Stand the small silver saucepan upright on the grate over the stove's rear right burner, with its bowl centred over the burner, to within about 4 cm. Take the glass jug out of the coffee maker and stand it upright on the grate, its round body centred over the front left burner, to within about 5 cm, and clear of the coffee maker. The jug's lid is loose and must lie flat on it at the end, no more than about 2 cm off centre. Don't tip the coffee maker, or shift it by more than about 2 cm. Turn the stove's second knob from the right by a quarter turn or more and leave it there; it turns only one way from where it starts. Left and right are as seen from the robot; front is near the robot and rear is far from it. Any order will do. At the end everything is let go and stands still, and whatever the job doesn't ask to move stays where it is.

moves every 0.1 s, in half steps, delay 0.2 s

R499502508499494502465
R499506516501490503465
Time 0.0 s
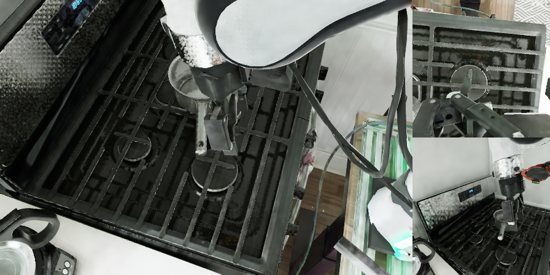C558 R514622328525596487476493403088e608516313

R498514544502474507467
R496522570505462512478
R498532604506444519488
R498542628507430523500
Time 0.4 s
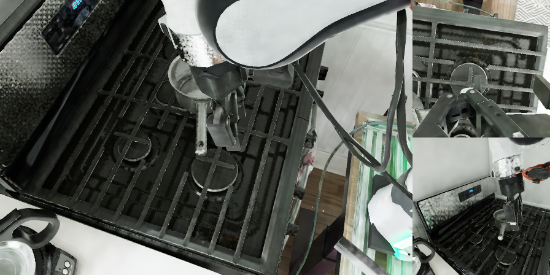C558 R513623331524597489485493401055e608516313

R500548643506418525500
R500552649508410528500
R500556647508410528500
R500562641508410528500
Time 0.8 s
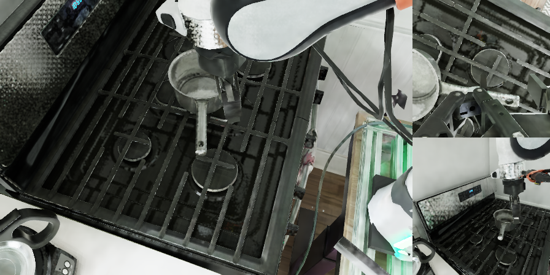C558 R511630353511599500529497404053e607516316

R503560621507422523500
R502558604508432520500
R501544574508450513500
R500532552507464511500
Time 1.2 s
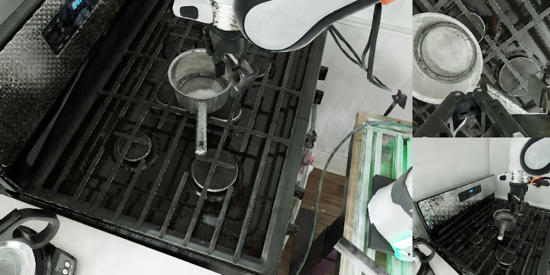C558 R511637370499600504559504420053e606517319

R498518531504478506500
R499508516503486503500
R499502508503492503500
R498500506503496503500
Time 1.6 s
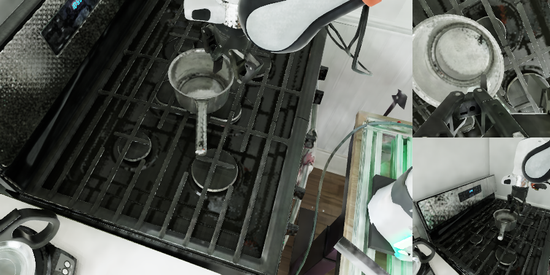C558 R511641376496600505570507429053e604517321

R498500506
R501500504
R503500505
R503500503
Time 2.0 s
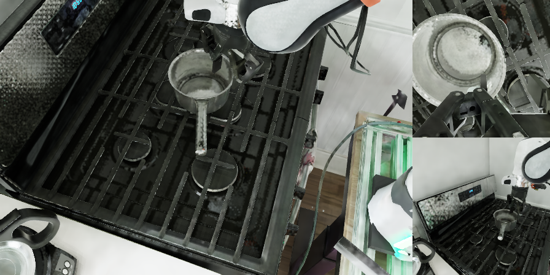C558 R511641376495600506570508429053e603517321

R503500503
hold
hold
hold
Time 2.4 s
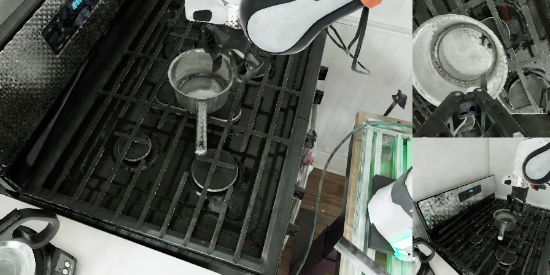C558 R511641376494600507571509430053e603517321

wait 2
R501510498
R498524499
R498552499
R495578503
R492598504
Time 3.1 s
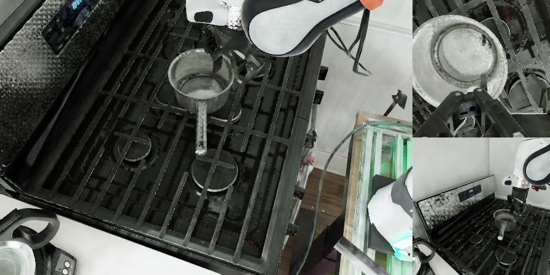C558 R511643376493600507571510430053e602517322

R488608505
R487594502
R485576501
R485550501496500499460
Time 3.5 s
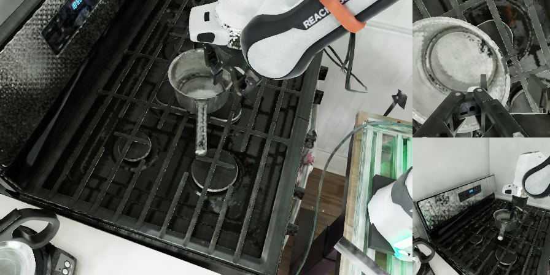C558 R512656377494599508571510431053e594518324

R485528501496500501460
R485512501496502501460
R485506501496502501460
R485504501496502501470
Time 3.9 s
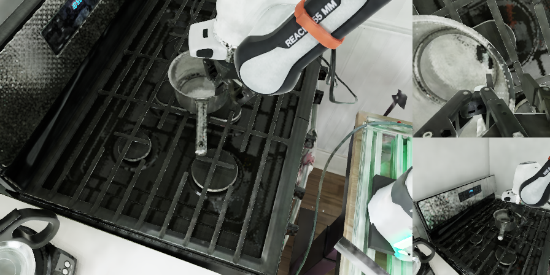C558 R511661377494600508572509431030e588519326

R487506500496502501479
R489498501500502500490
R494490500502502501493
R496468501507502504493
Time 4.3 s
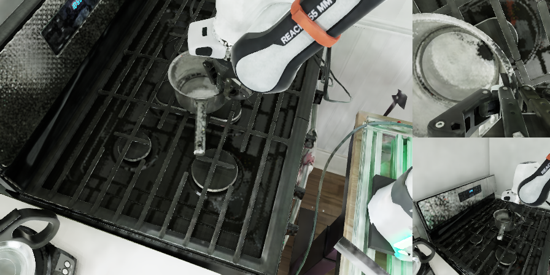C558 R510661377493600507572510431007e588519326

R497446501510502509493
R499438502511502510493
R503436499509504511493
R508448496508504509494
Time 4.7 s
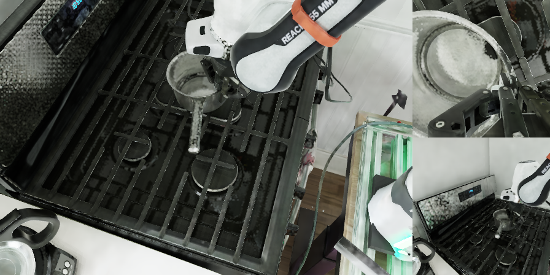C558 R509659378491599509572512432006e589519325

R510460495504502506494
R512468495504502506494
R512474495
R511474497
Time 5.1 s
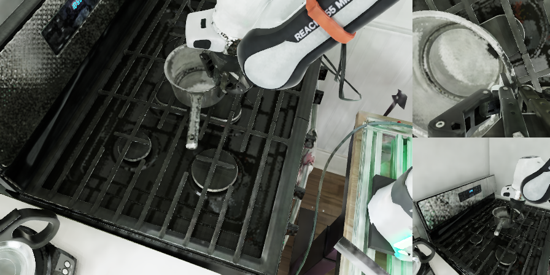C558 R508655378489599511571515432006e593518324

R511474499
R508474501
R506480500
R504486499
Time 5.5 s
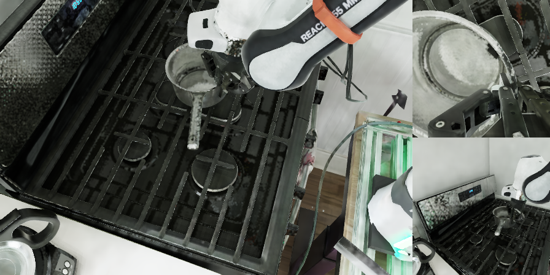C558 R509653377488599512571517431006e595518323

R502496501
hold
R497504501
R496506501
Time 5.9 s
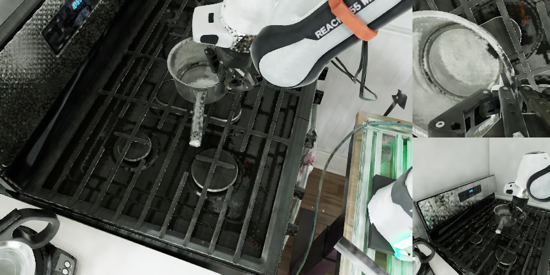C558 R510652377487598512570518431006e598517323

R496504501
R496504501
R496504501
R495504503
R497504503
R497504503
R496504505
R496502505
R496500505
R497498503
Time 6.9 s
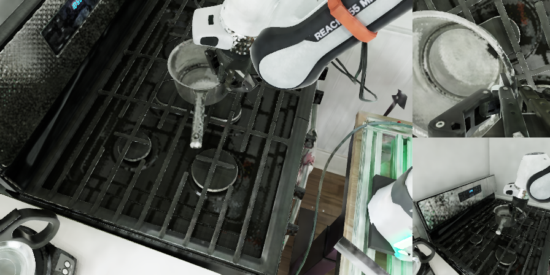C558 R510652377488598512571518431006e598517323

hold
hold
hold
hold
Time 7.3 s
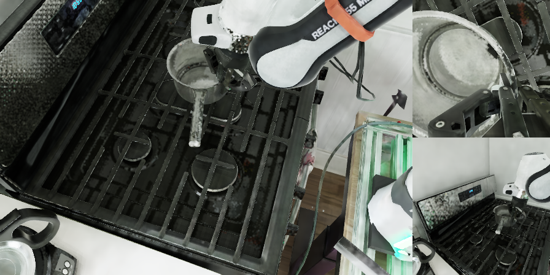C558 R509652378487598513571518431006e597517323

hold
R497500510
R496500520
R488500551
R481500578
R474500613
R467502639
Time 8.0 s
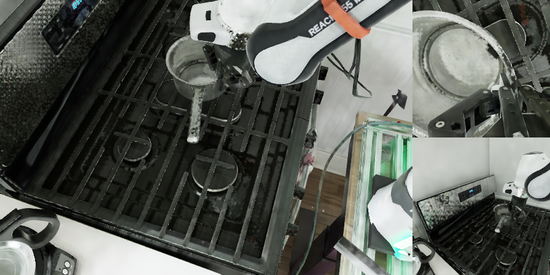C558 R508651382487598513570519431006e594518324

R463504652
R459506657497498495494
R457508658497496495494
R455508658497496495494
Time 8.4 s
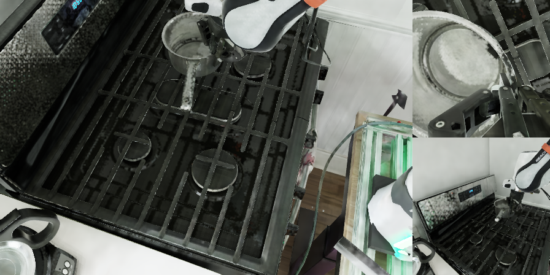C558 R504650405486598514569519430006e583521330

R459514640497496497494
R460520622497496497494
R468538580496496499494
R474552546496496499494
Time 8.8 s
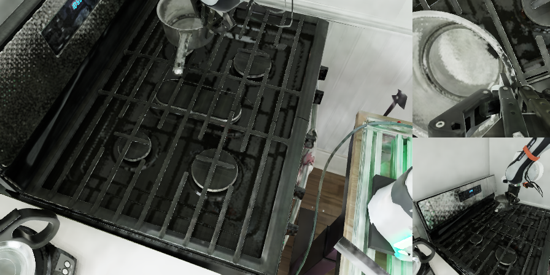C558 R500651426488598515569519430006e573527338

R481556519494494498494
R486552504496496501494
R489538503
R491528503
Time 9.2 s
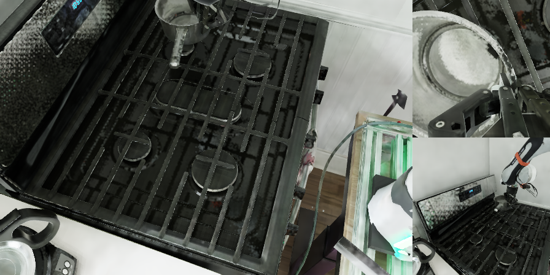C558 R498657430489599513570517430006e567532342

R492516504
R492508504
R495506503499496504540
R495506503499496504540
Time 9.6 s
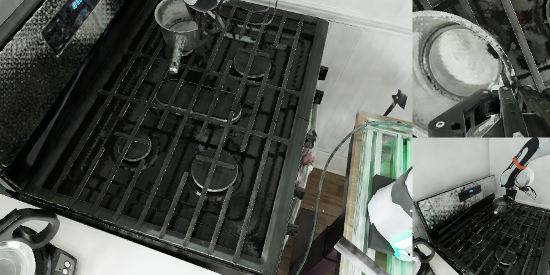C558 R497660430489599512570516430007e565533343

R495508503499496504540
R498512499499498502531
R503514497500498500521
R504514495499498497512
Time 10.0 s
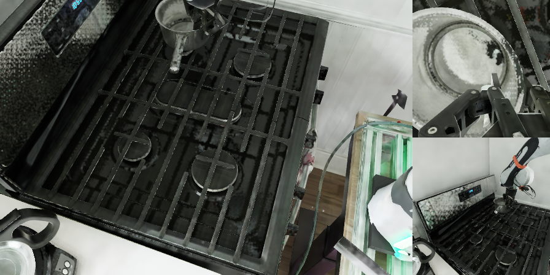C558 R496659431487598512570518431036e565533343

R504512495
R503506497
hold
hold
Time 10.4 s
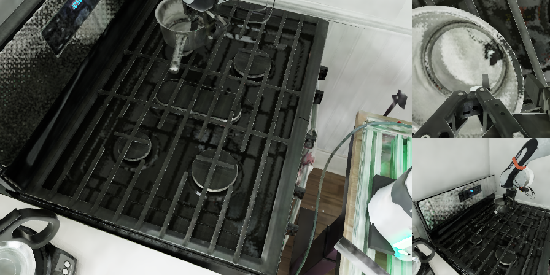C558 R497661430488599512571517431048e564534344

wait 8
R504484495
R506468494
R513424487
R519386479
R515364454496502499500
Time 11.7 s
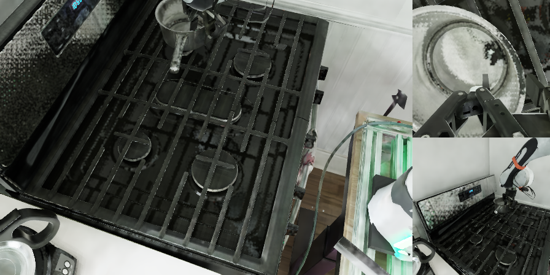C558 R496659431487598512571518432048e566532343

R508360431494504500500
R484394388488506505500
R468434353483506507500
R452470324479508508500
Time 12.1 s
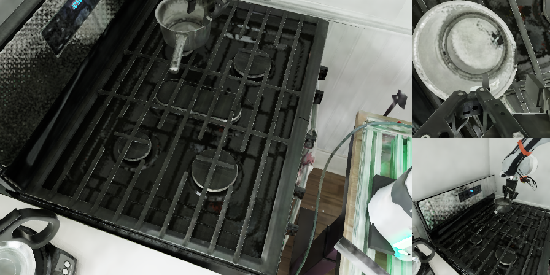C558 R493638423484598509570518431048e574526336

R441492308474508508500
R432498303472510510509
R431498305471510512509
R432494309471510512507
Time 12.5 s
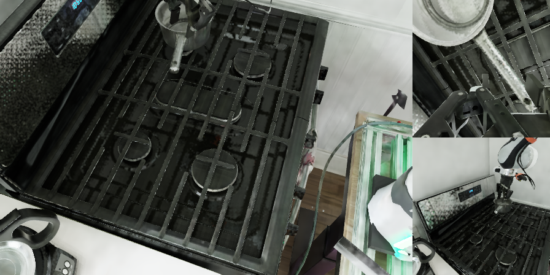C558 R483635400479598499568514428050e579523331

R432492314473510512500
R434490316473510512500
R431492320475512513500
R429494323477512513500
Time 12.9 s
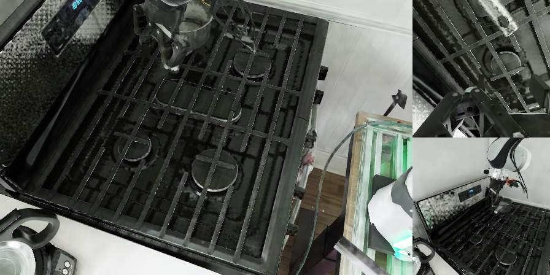C558 R470634371473595485566507425057e579522326

R429498325479512514500
R429504332482512511500
R429510338485510508500
R432520354491510503500
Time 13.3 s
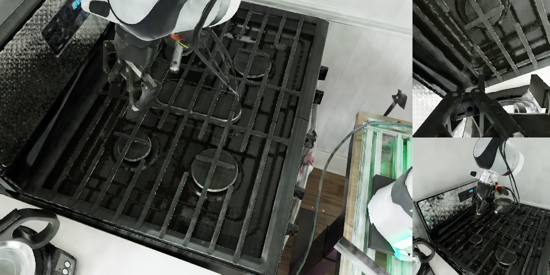C558 R456632340465590473563502423057e577522321

R433528369495508503500
R430532380498508499500
R427534388500508500500
R436530412500508500500
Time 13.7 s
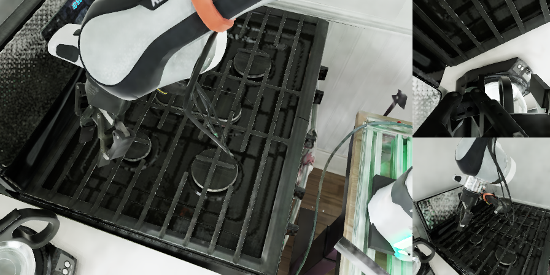C558 R448634318463588470562500422057e573523318

R446526434502506501500
R464520469
R475516492
R484512505503504499500
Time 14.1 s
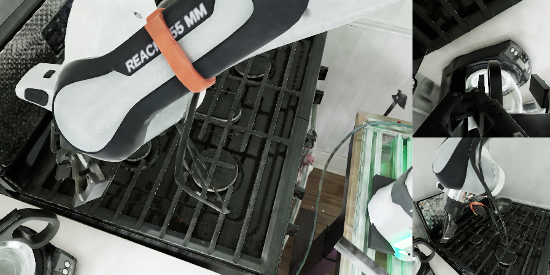C558 R442637307462588470562499421057e569525316

R487510506503504499500
R489510507503504499500
R492510506503504497500
R492510506
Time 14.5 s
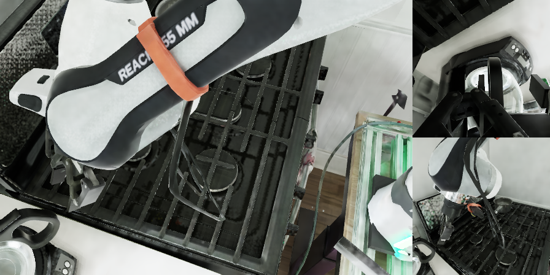C558 R441637307462587470561499421057e567526315

R494508506
R496506505
hold
hold
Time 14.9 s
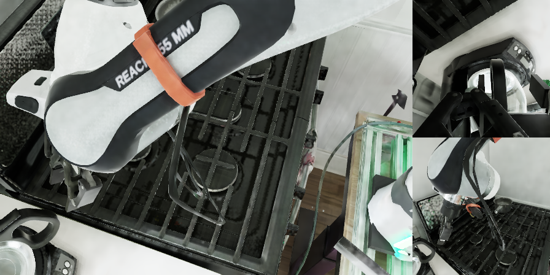C558 R440638308463588471560499420057e566526316

hold
hold
R503498499
R503498497
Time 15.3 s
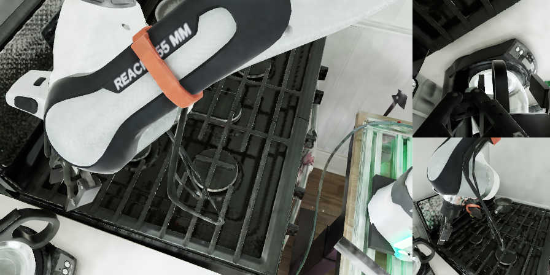C558 R440638308463588472560500420057e566526315

R503498497
R503498497
R503498499
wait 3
R497502495
R494506494
R480518483500496500500
R466530476500494500500
R446542466499492502500
R431552459499492502500
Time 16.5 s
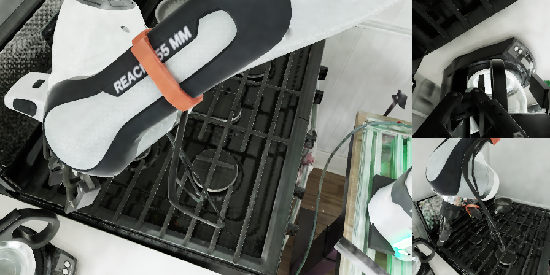C558 R439639306463588471561500421057e564527315

R426548455499492502500
R424542454499494502500
R426530457
R430520458
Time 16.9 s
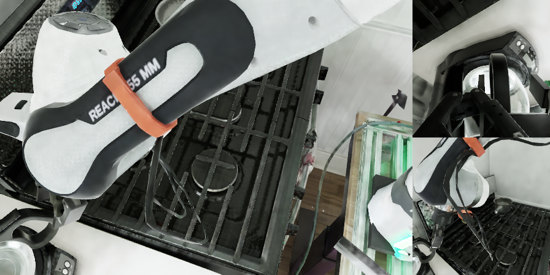C558 R431645300465589470564500423057e557532314

R442514466
R456512475
R471512486
R481510494
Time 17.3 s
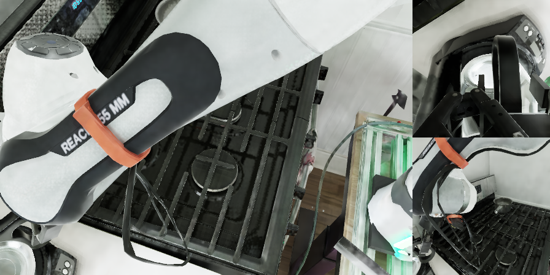C558 R424646295464588470564500423057e552536312

R486510498
R490508499
R490508499500500500460
R492510499501500498460
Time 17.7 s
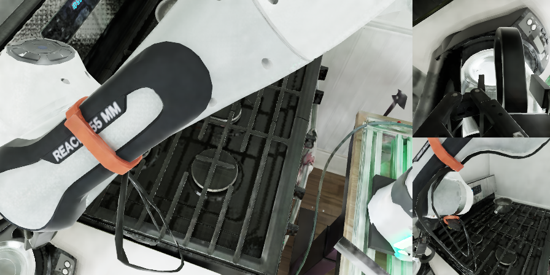C558 R423646294464588470564500423057e551537312

R492510498501500498460
R494508498498500499460
R497504497498500499465
R499500497498500499476
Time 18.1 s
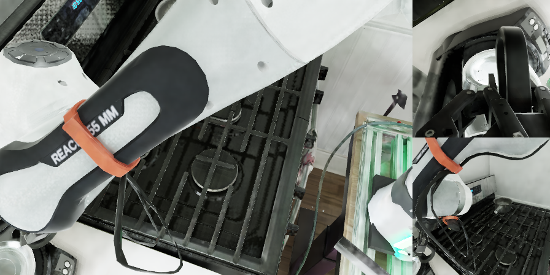C558 R422647294464588470564500423024e550538312

R501500498498500499477
R501500498498500499477
R503496497498500499477
R506492496
R519490494
R533488490
R561488482498496499490
R586488475
R610486473
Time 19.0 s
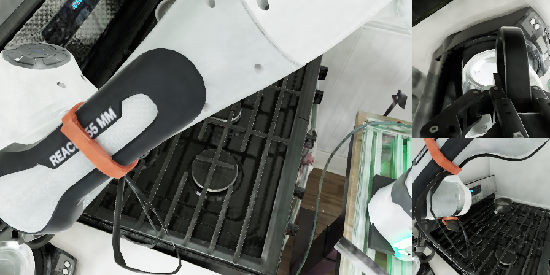C558 R422647294464588470564500423023e551537312

R626486474500494500490
R636480477499494502490
R641474481501492503490
R636466496501494503490
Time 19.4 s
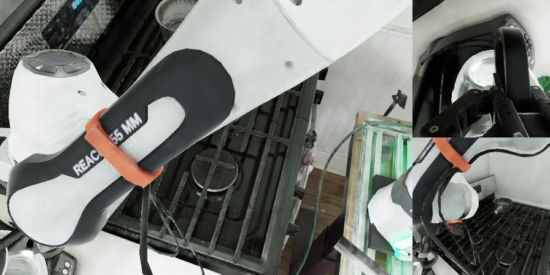C558 R433647289466589469566499424023e556533312

R629460511501494503490
R607460520501496504490
R585460523500496506490
R559464519502498507490
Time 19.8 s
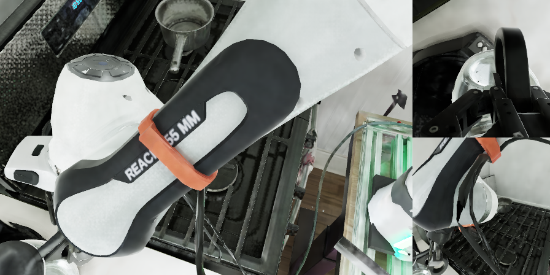C558 R448646287468589468568498427023e565527311

R540466513502498507490
R529470509500500506490
R523472507500500506490
R519472506500500506490
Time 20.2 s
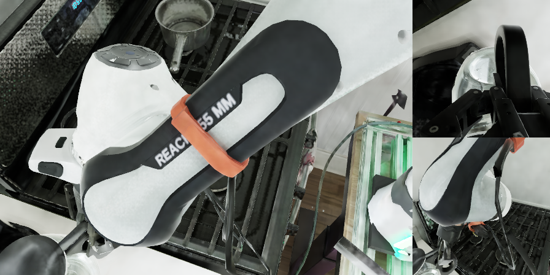C558 R452645288468589468568498427023e570525312

R519472506500500506490
R516472507500500506490
R511472506500500506490
R503478503
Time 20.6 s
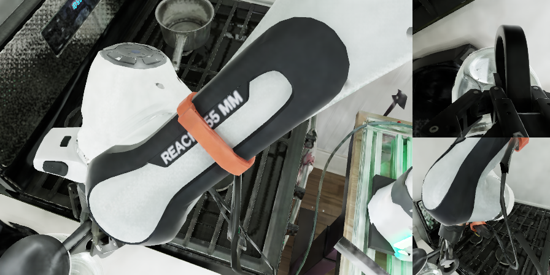C558 R454644289468589468568498427023e572524312

R500488500
R496498499
R494504498
R494508500
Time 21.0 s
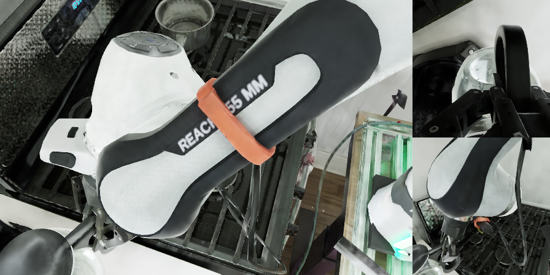C558 R455641289466588468568500427023e575522312

R494506500
R492506499
R492506499
R492506499
R492506499
R492504499
R492500499
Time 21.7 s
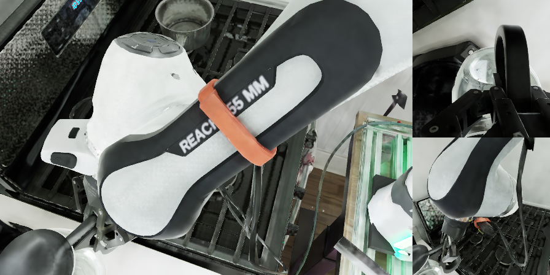C558 R456641289466588468568500427023e575522312

R492498498
R494496498
hold
hold
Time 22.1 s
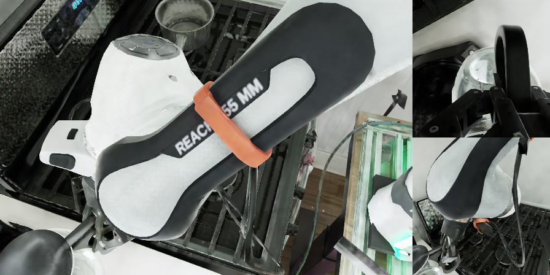C558 R455641289466588468568500427023e574523312

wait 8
R510502508
R518502514
R539502536
R562502556
R591498582
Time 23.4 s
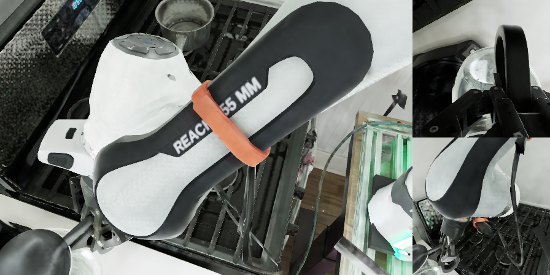C558 R455642291466588468568500427023e575522312

R616492601
R634486611
R644482612
R647480609
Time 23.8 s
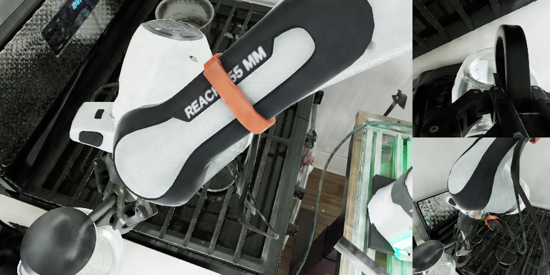C558 R465645304466589469568500427023e580520314

R649480605
R647480603
R644480600
R642482599
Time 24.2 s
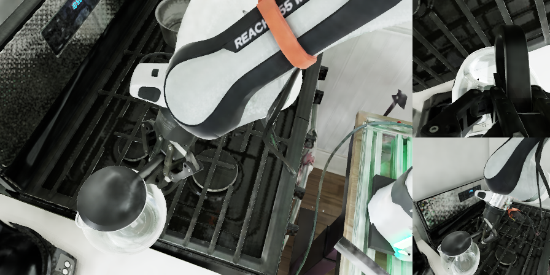C558 R485645324466589469568500426023e595517316

R642484599
R643484597
R639486596
R626486583
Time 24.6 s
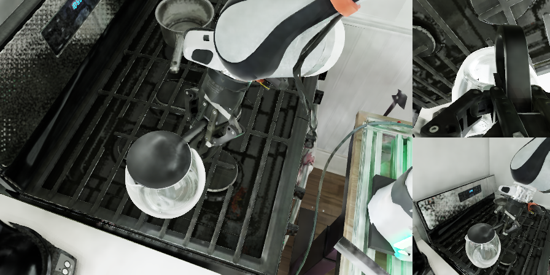C558 R503645342466589469567500426023e606517316

R613488573
R584498546
R561510526
R539518504
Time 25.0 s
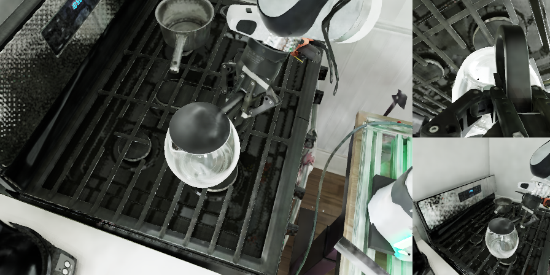C558 R516645354466589469567500426023e612517316

R525524494
R517526493
R510526495
R505522497
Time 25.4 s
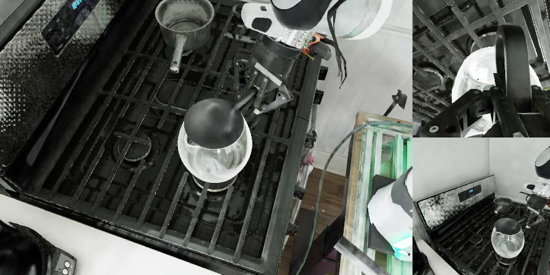C558 R520648355466588468568500427023e613517316

R503518499
R503516499
R503516499
R503516499
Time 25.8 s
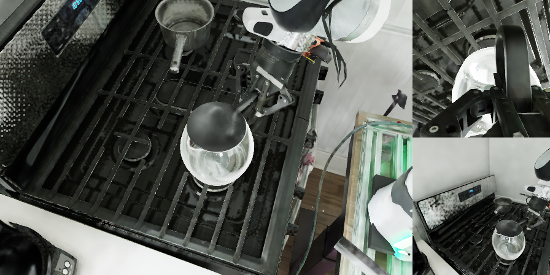C558 R521649355466588467569499427023e612517317

R503516499
R503516499502500501534
R503516499502500501534
R505516497503500499534
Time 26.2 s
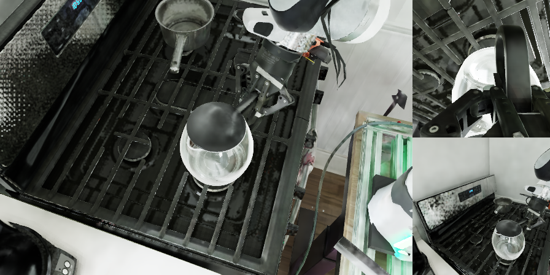C558 R520650355465588467569500427027e612517317

R506512496501500498526
R506508496501500498517
R505502497500502500507
hold
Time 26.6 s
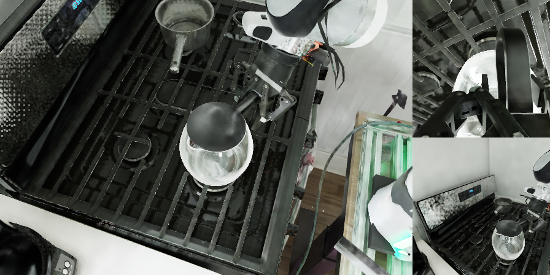C558 R521652355466588468569500427058e611517318

hold
R500496500
R498496499
R498496499
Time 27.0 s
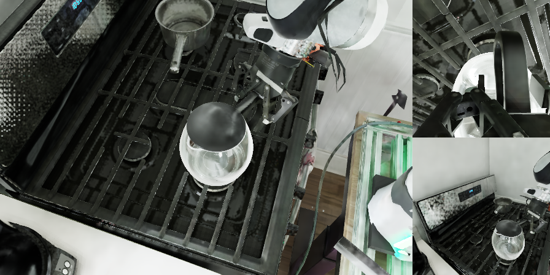C558 R521652355466588468568500427057e611517318

R500496500
R500496500
R501496498
R501496498
R505484504
R510472508
R524442518
R539416528
R560400541497504495500
R573394553496510494500
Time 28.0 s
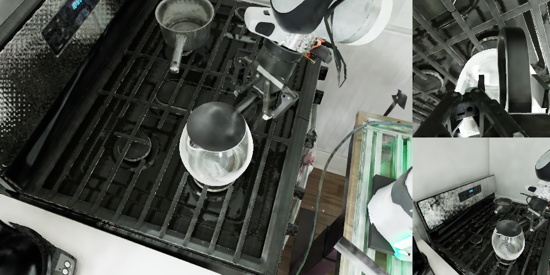C558 R522647357465588469568502427057e616517315

R595422569493526489500
R612454581492540485500
R635494595490554480500
R651522604487564475500
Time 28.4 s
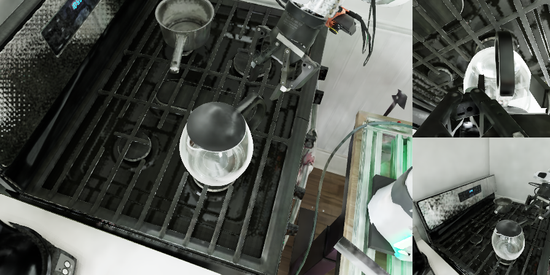C558 R534634369461588473558500418057e626519307

R663542608486570472460
R666554611484574472460
R665562615484576472460
R665570621485576470460
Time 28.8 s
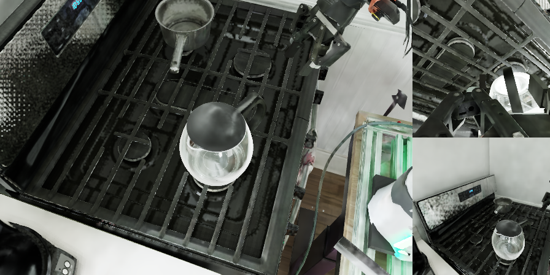C558 R555637385460590482525491404040e626520304

R660580624485574468465
R656586627485570468475
R630608610485558470485
R606626594485546474495
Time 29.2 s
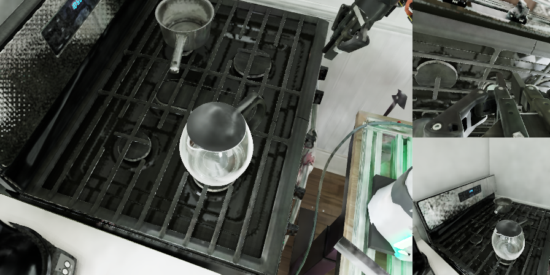C558 R576646401462592492487486402002e619518312

R566644568488528479500
R540654551490514484500
R523658539492504485500
R516660535494498485500
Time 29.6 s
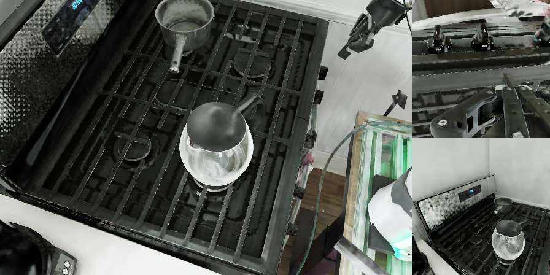C558 R584661408464593495470483406000e609518327

R513658532494496487500
R509656530495494490500
R508634528495494490500
R509610524496496492500
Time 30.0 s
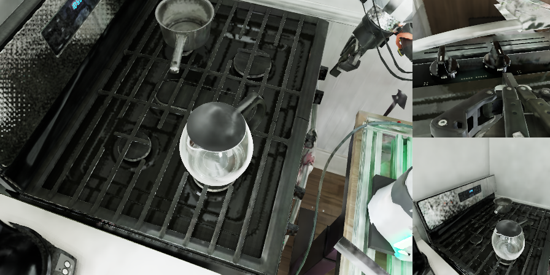C558 R585680410467594494468483407000e594524346

R508574520497496495500
R505546516
R504528514
R502518513
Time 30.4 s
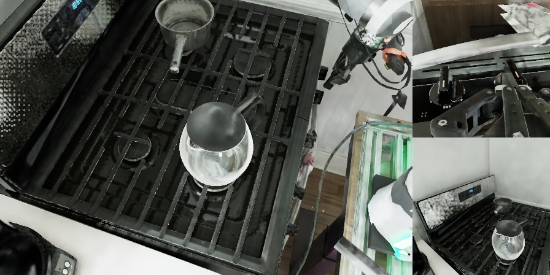C558 R586691412470595493469483407000e586531356

R501516509
R502516507
R501516503
R500512500
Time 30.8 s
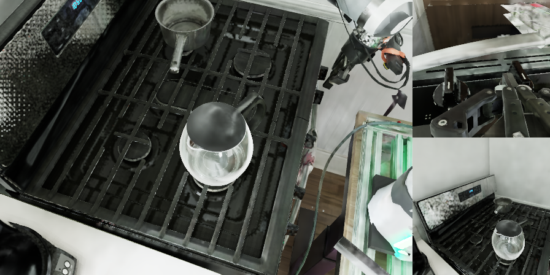C558 R586692413470595493469484406000e585532358

R498506499
hold
R498496499
R498494499
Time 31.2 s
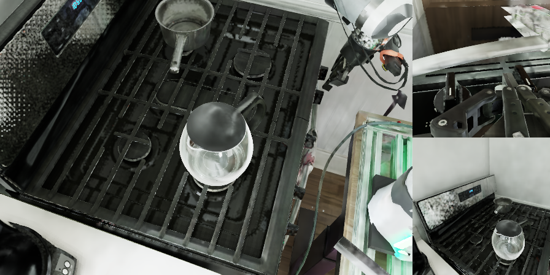C558 R586694413471595492470483406000e585534360

R499494497
R499494497
R499494497
R499494497
R499494497
R499494497
R495494490
R493494483
R488492473
R485492463
R483492456
R481492454
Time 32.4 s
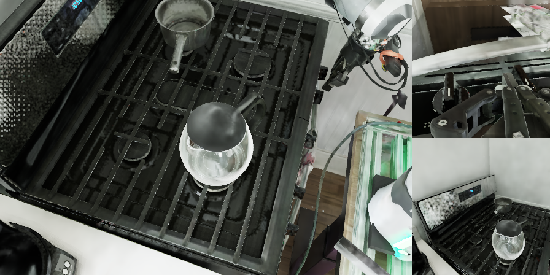C558 R586694412470595492469482407000e585533360

R483494455
R481496448
R480498445
R479500443
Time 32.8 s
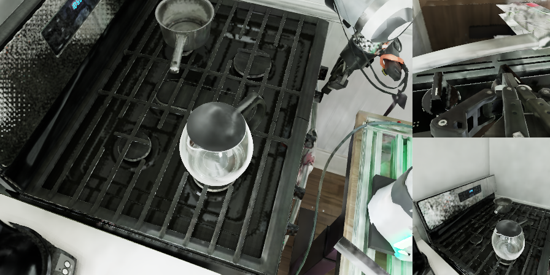C558 R584693409469595493468483407000e586532358

R483500450
R484502459
R487500468
R490500478
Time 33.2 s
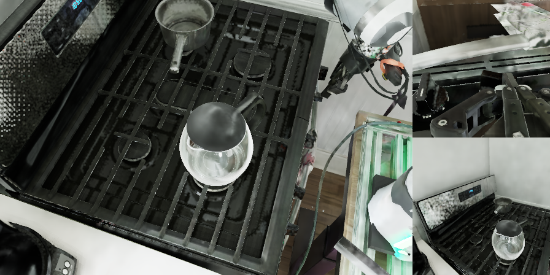C558 R583693404469595493468482407000e586531356

R493500483
R494500485
R495500488
R497500491
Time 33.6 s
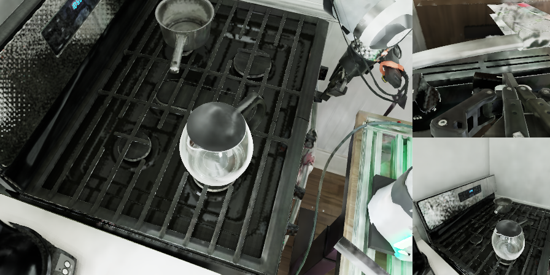C558 R582693403470595492469483407000e586530355

R497500495
hold
R501500504
R504500508
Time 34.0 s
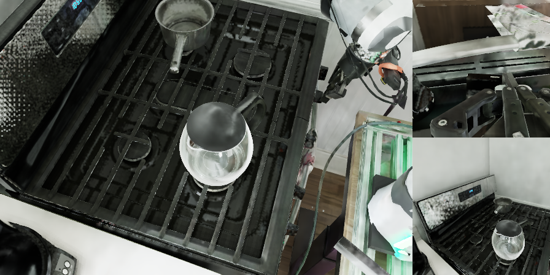C558 R581693401470595492470482406000e586530354

R506500508
R506500508
R504500508
R504500508
R504500508
R504506508
R504512508
R503518509
R503524509
R503524509
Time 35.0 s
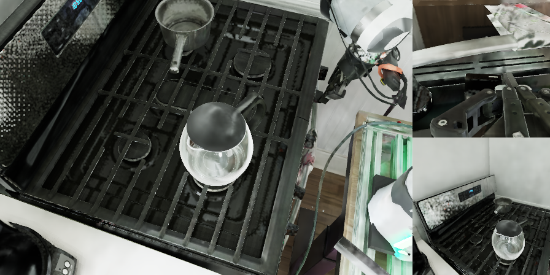C558 R581693401470595493469483406000e585530354

R503522509
R503522511
R503522511
R503522511
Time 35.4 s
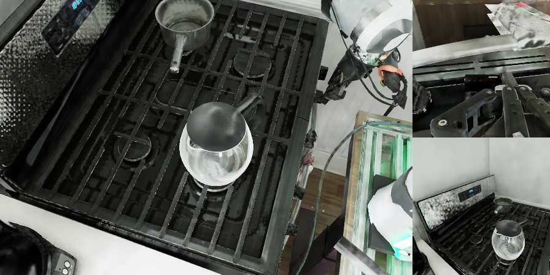C558 R581693401469595493469483406000e585530355

R503522511
R505520512
R504514514
R505510516
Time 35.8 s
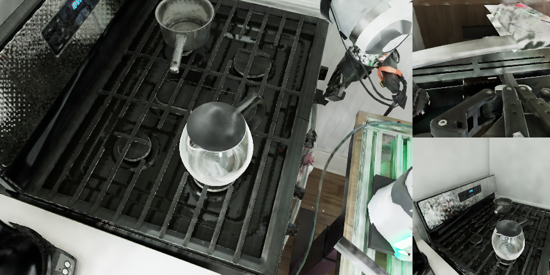C558 R581695400470595492470482406000e585531356

R505506518
R505502518
R503500518
R499496515
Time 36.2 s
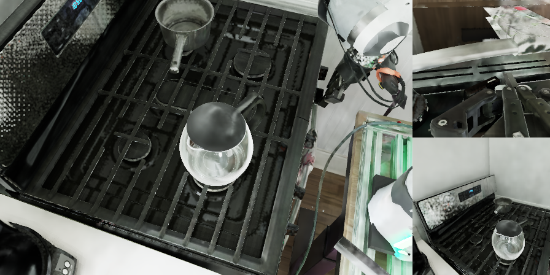C558 R582696400471595491470482406000e584532357

R495496509
R492496506
R492496506
R492496506
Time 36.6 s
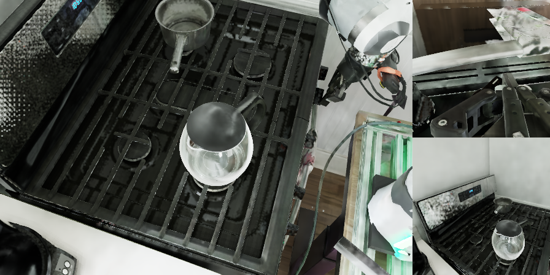C558 R583696401471595492469483406000e585532357

R492496506
R492496506
R492496506
R492496506
R492496506
R492496506
R492482504
R493470502
R494440498
R497410495
R495384488499502502540
R493370468497502503540
R492364447494500504540
R491364432493500508540
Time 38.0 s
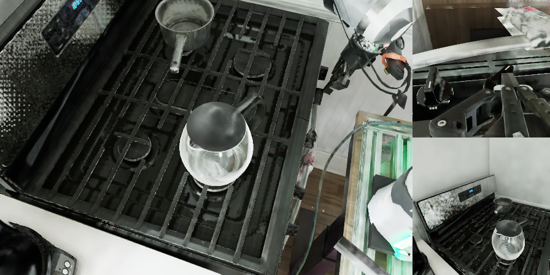C558 R586683409474596495469487406016e592526348

R486386426492500510540
R483410423492500512540
R481446424491500510540
R484474427489498507538
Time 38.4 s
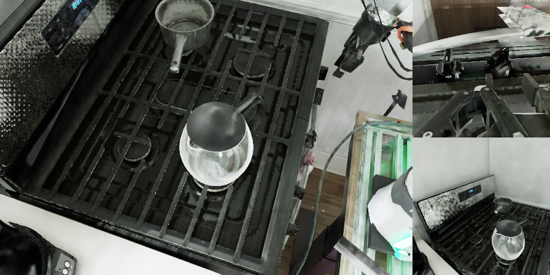C558 R586667409473596497468488406054e602519335

R487492431488498505529
R488502433489498503520
R489502436487496502510
R488502439489496503500
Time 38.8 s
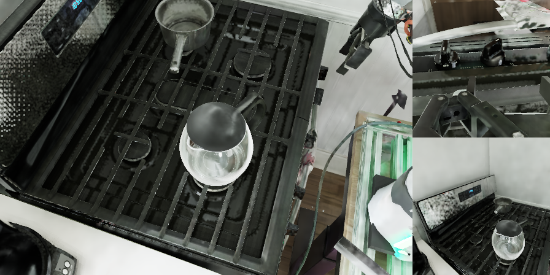C558 R586665407471596497468487406087e607518329

R489498450491498503500
R492494466494498504500
R493494483
R496494494
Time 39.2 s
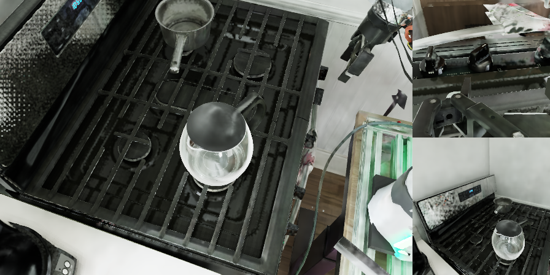C558 R585666401471595492469483407088e608518327

R495498503
R496502505
R499504504
R503504505
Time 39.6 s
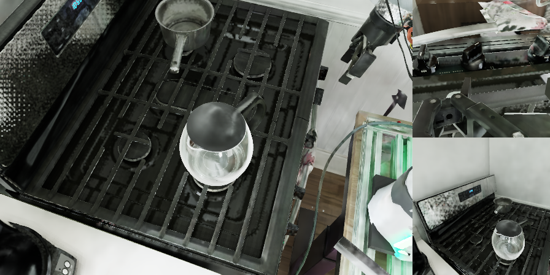C558 R584665400469595492469482406088e610517325

R504504506
R504504506
R504504506
R503504505
R503504505
R503504505
R503504505
R503504505
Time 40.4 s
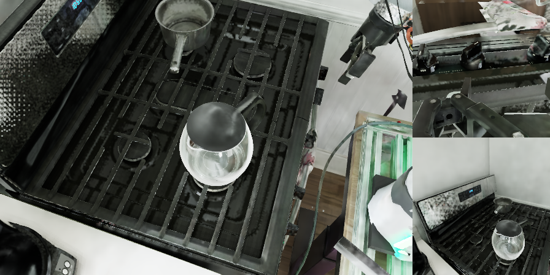C558 R584665400470595492469482407088e610517326

hold
hold
hold
hold
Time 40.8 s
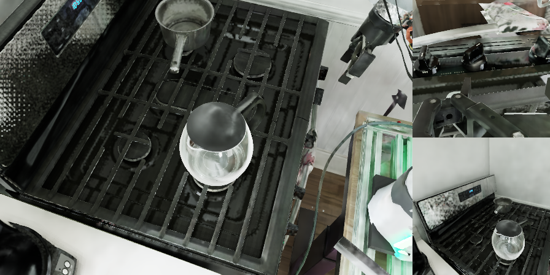C558 R585665401470595491469482407088e609517326

hold
hold
hold
hold
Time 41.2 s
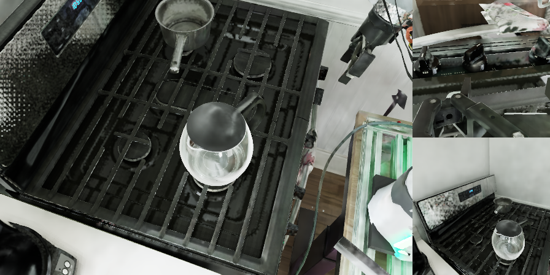C558 R585665401470595491469482407088e609517327

done
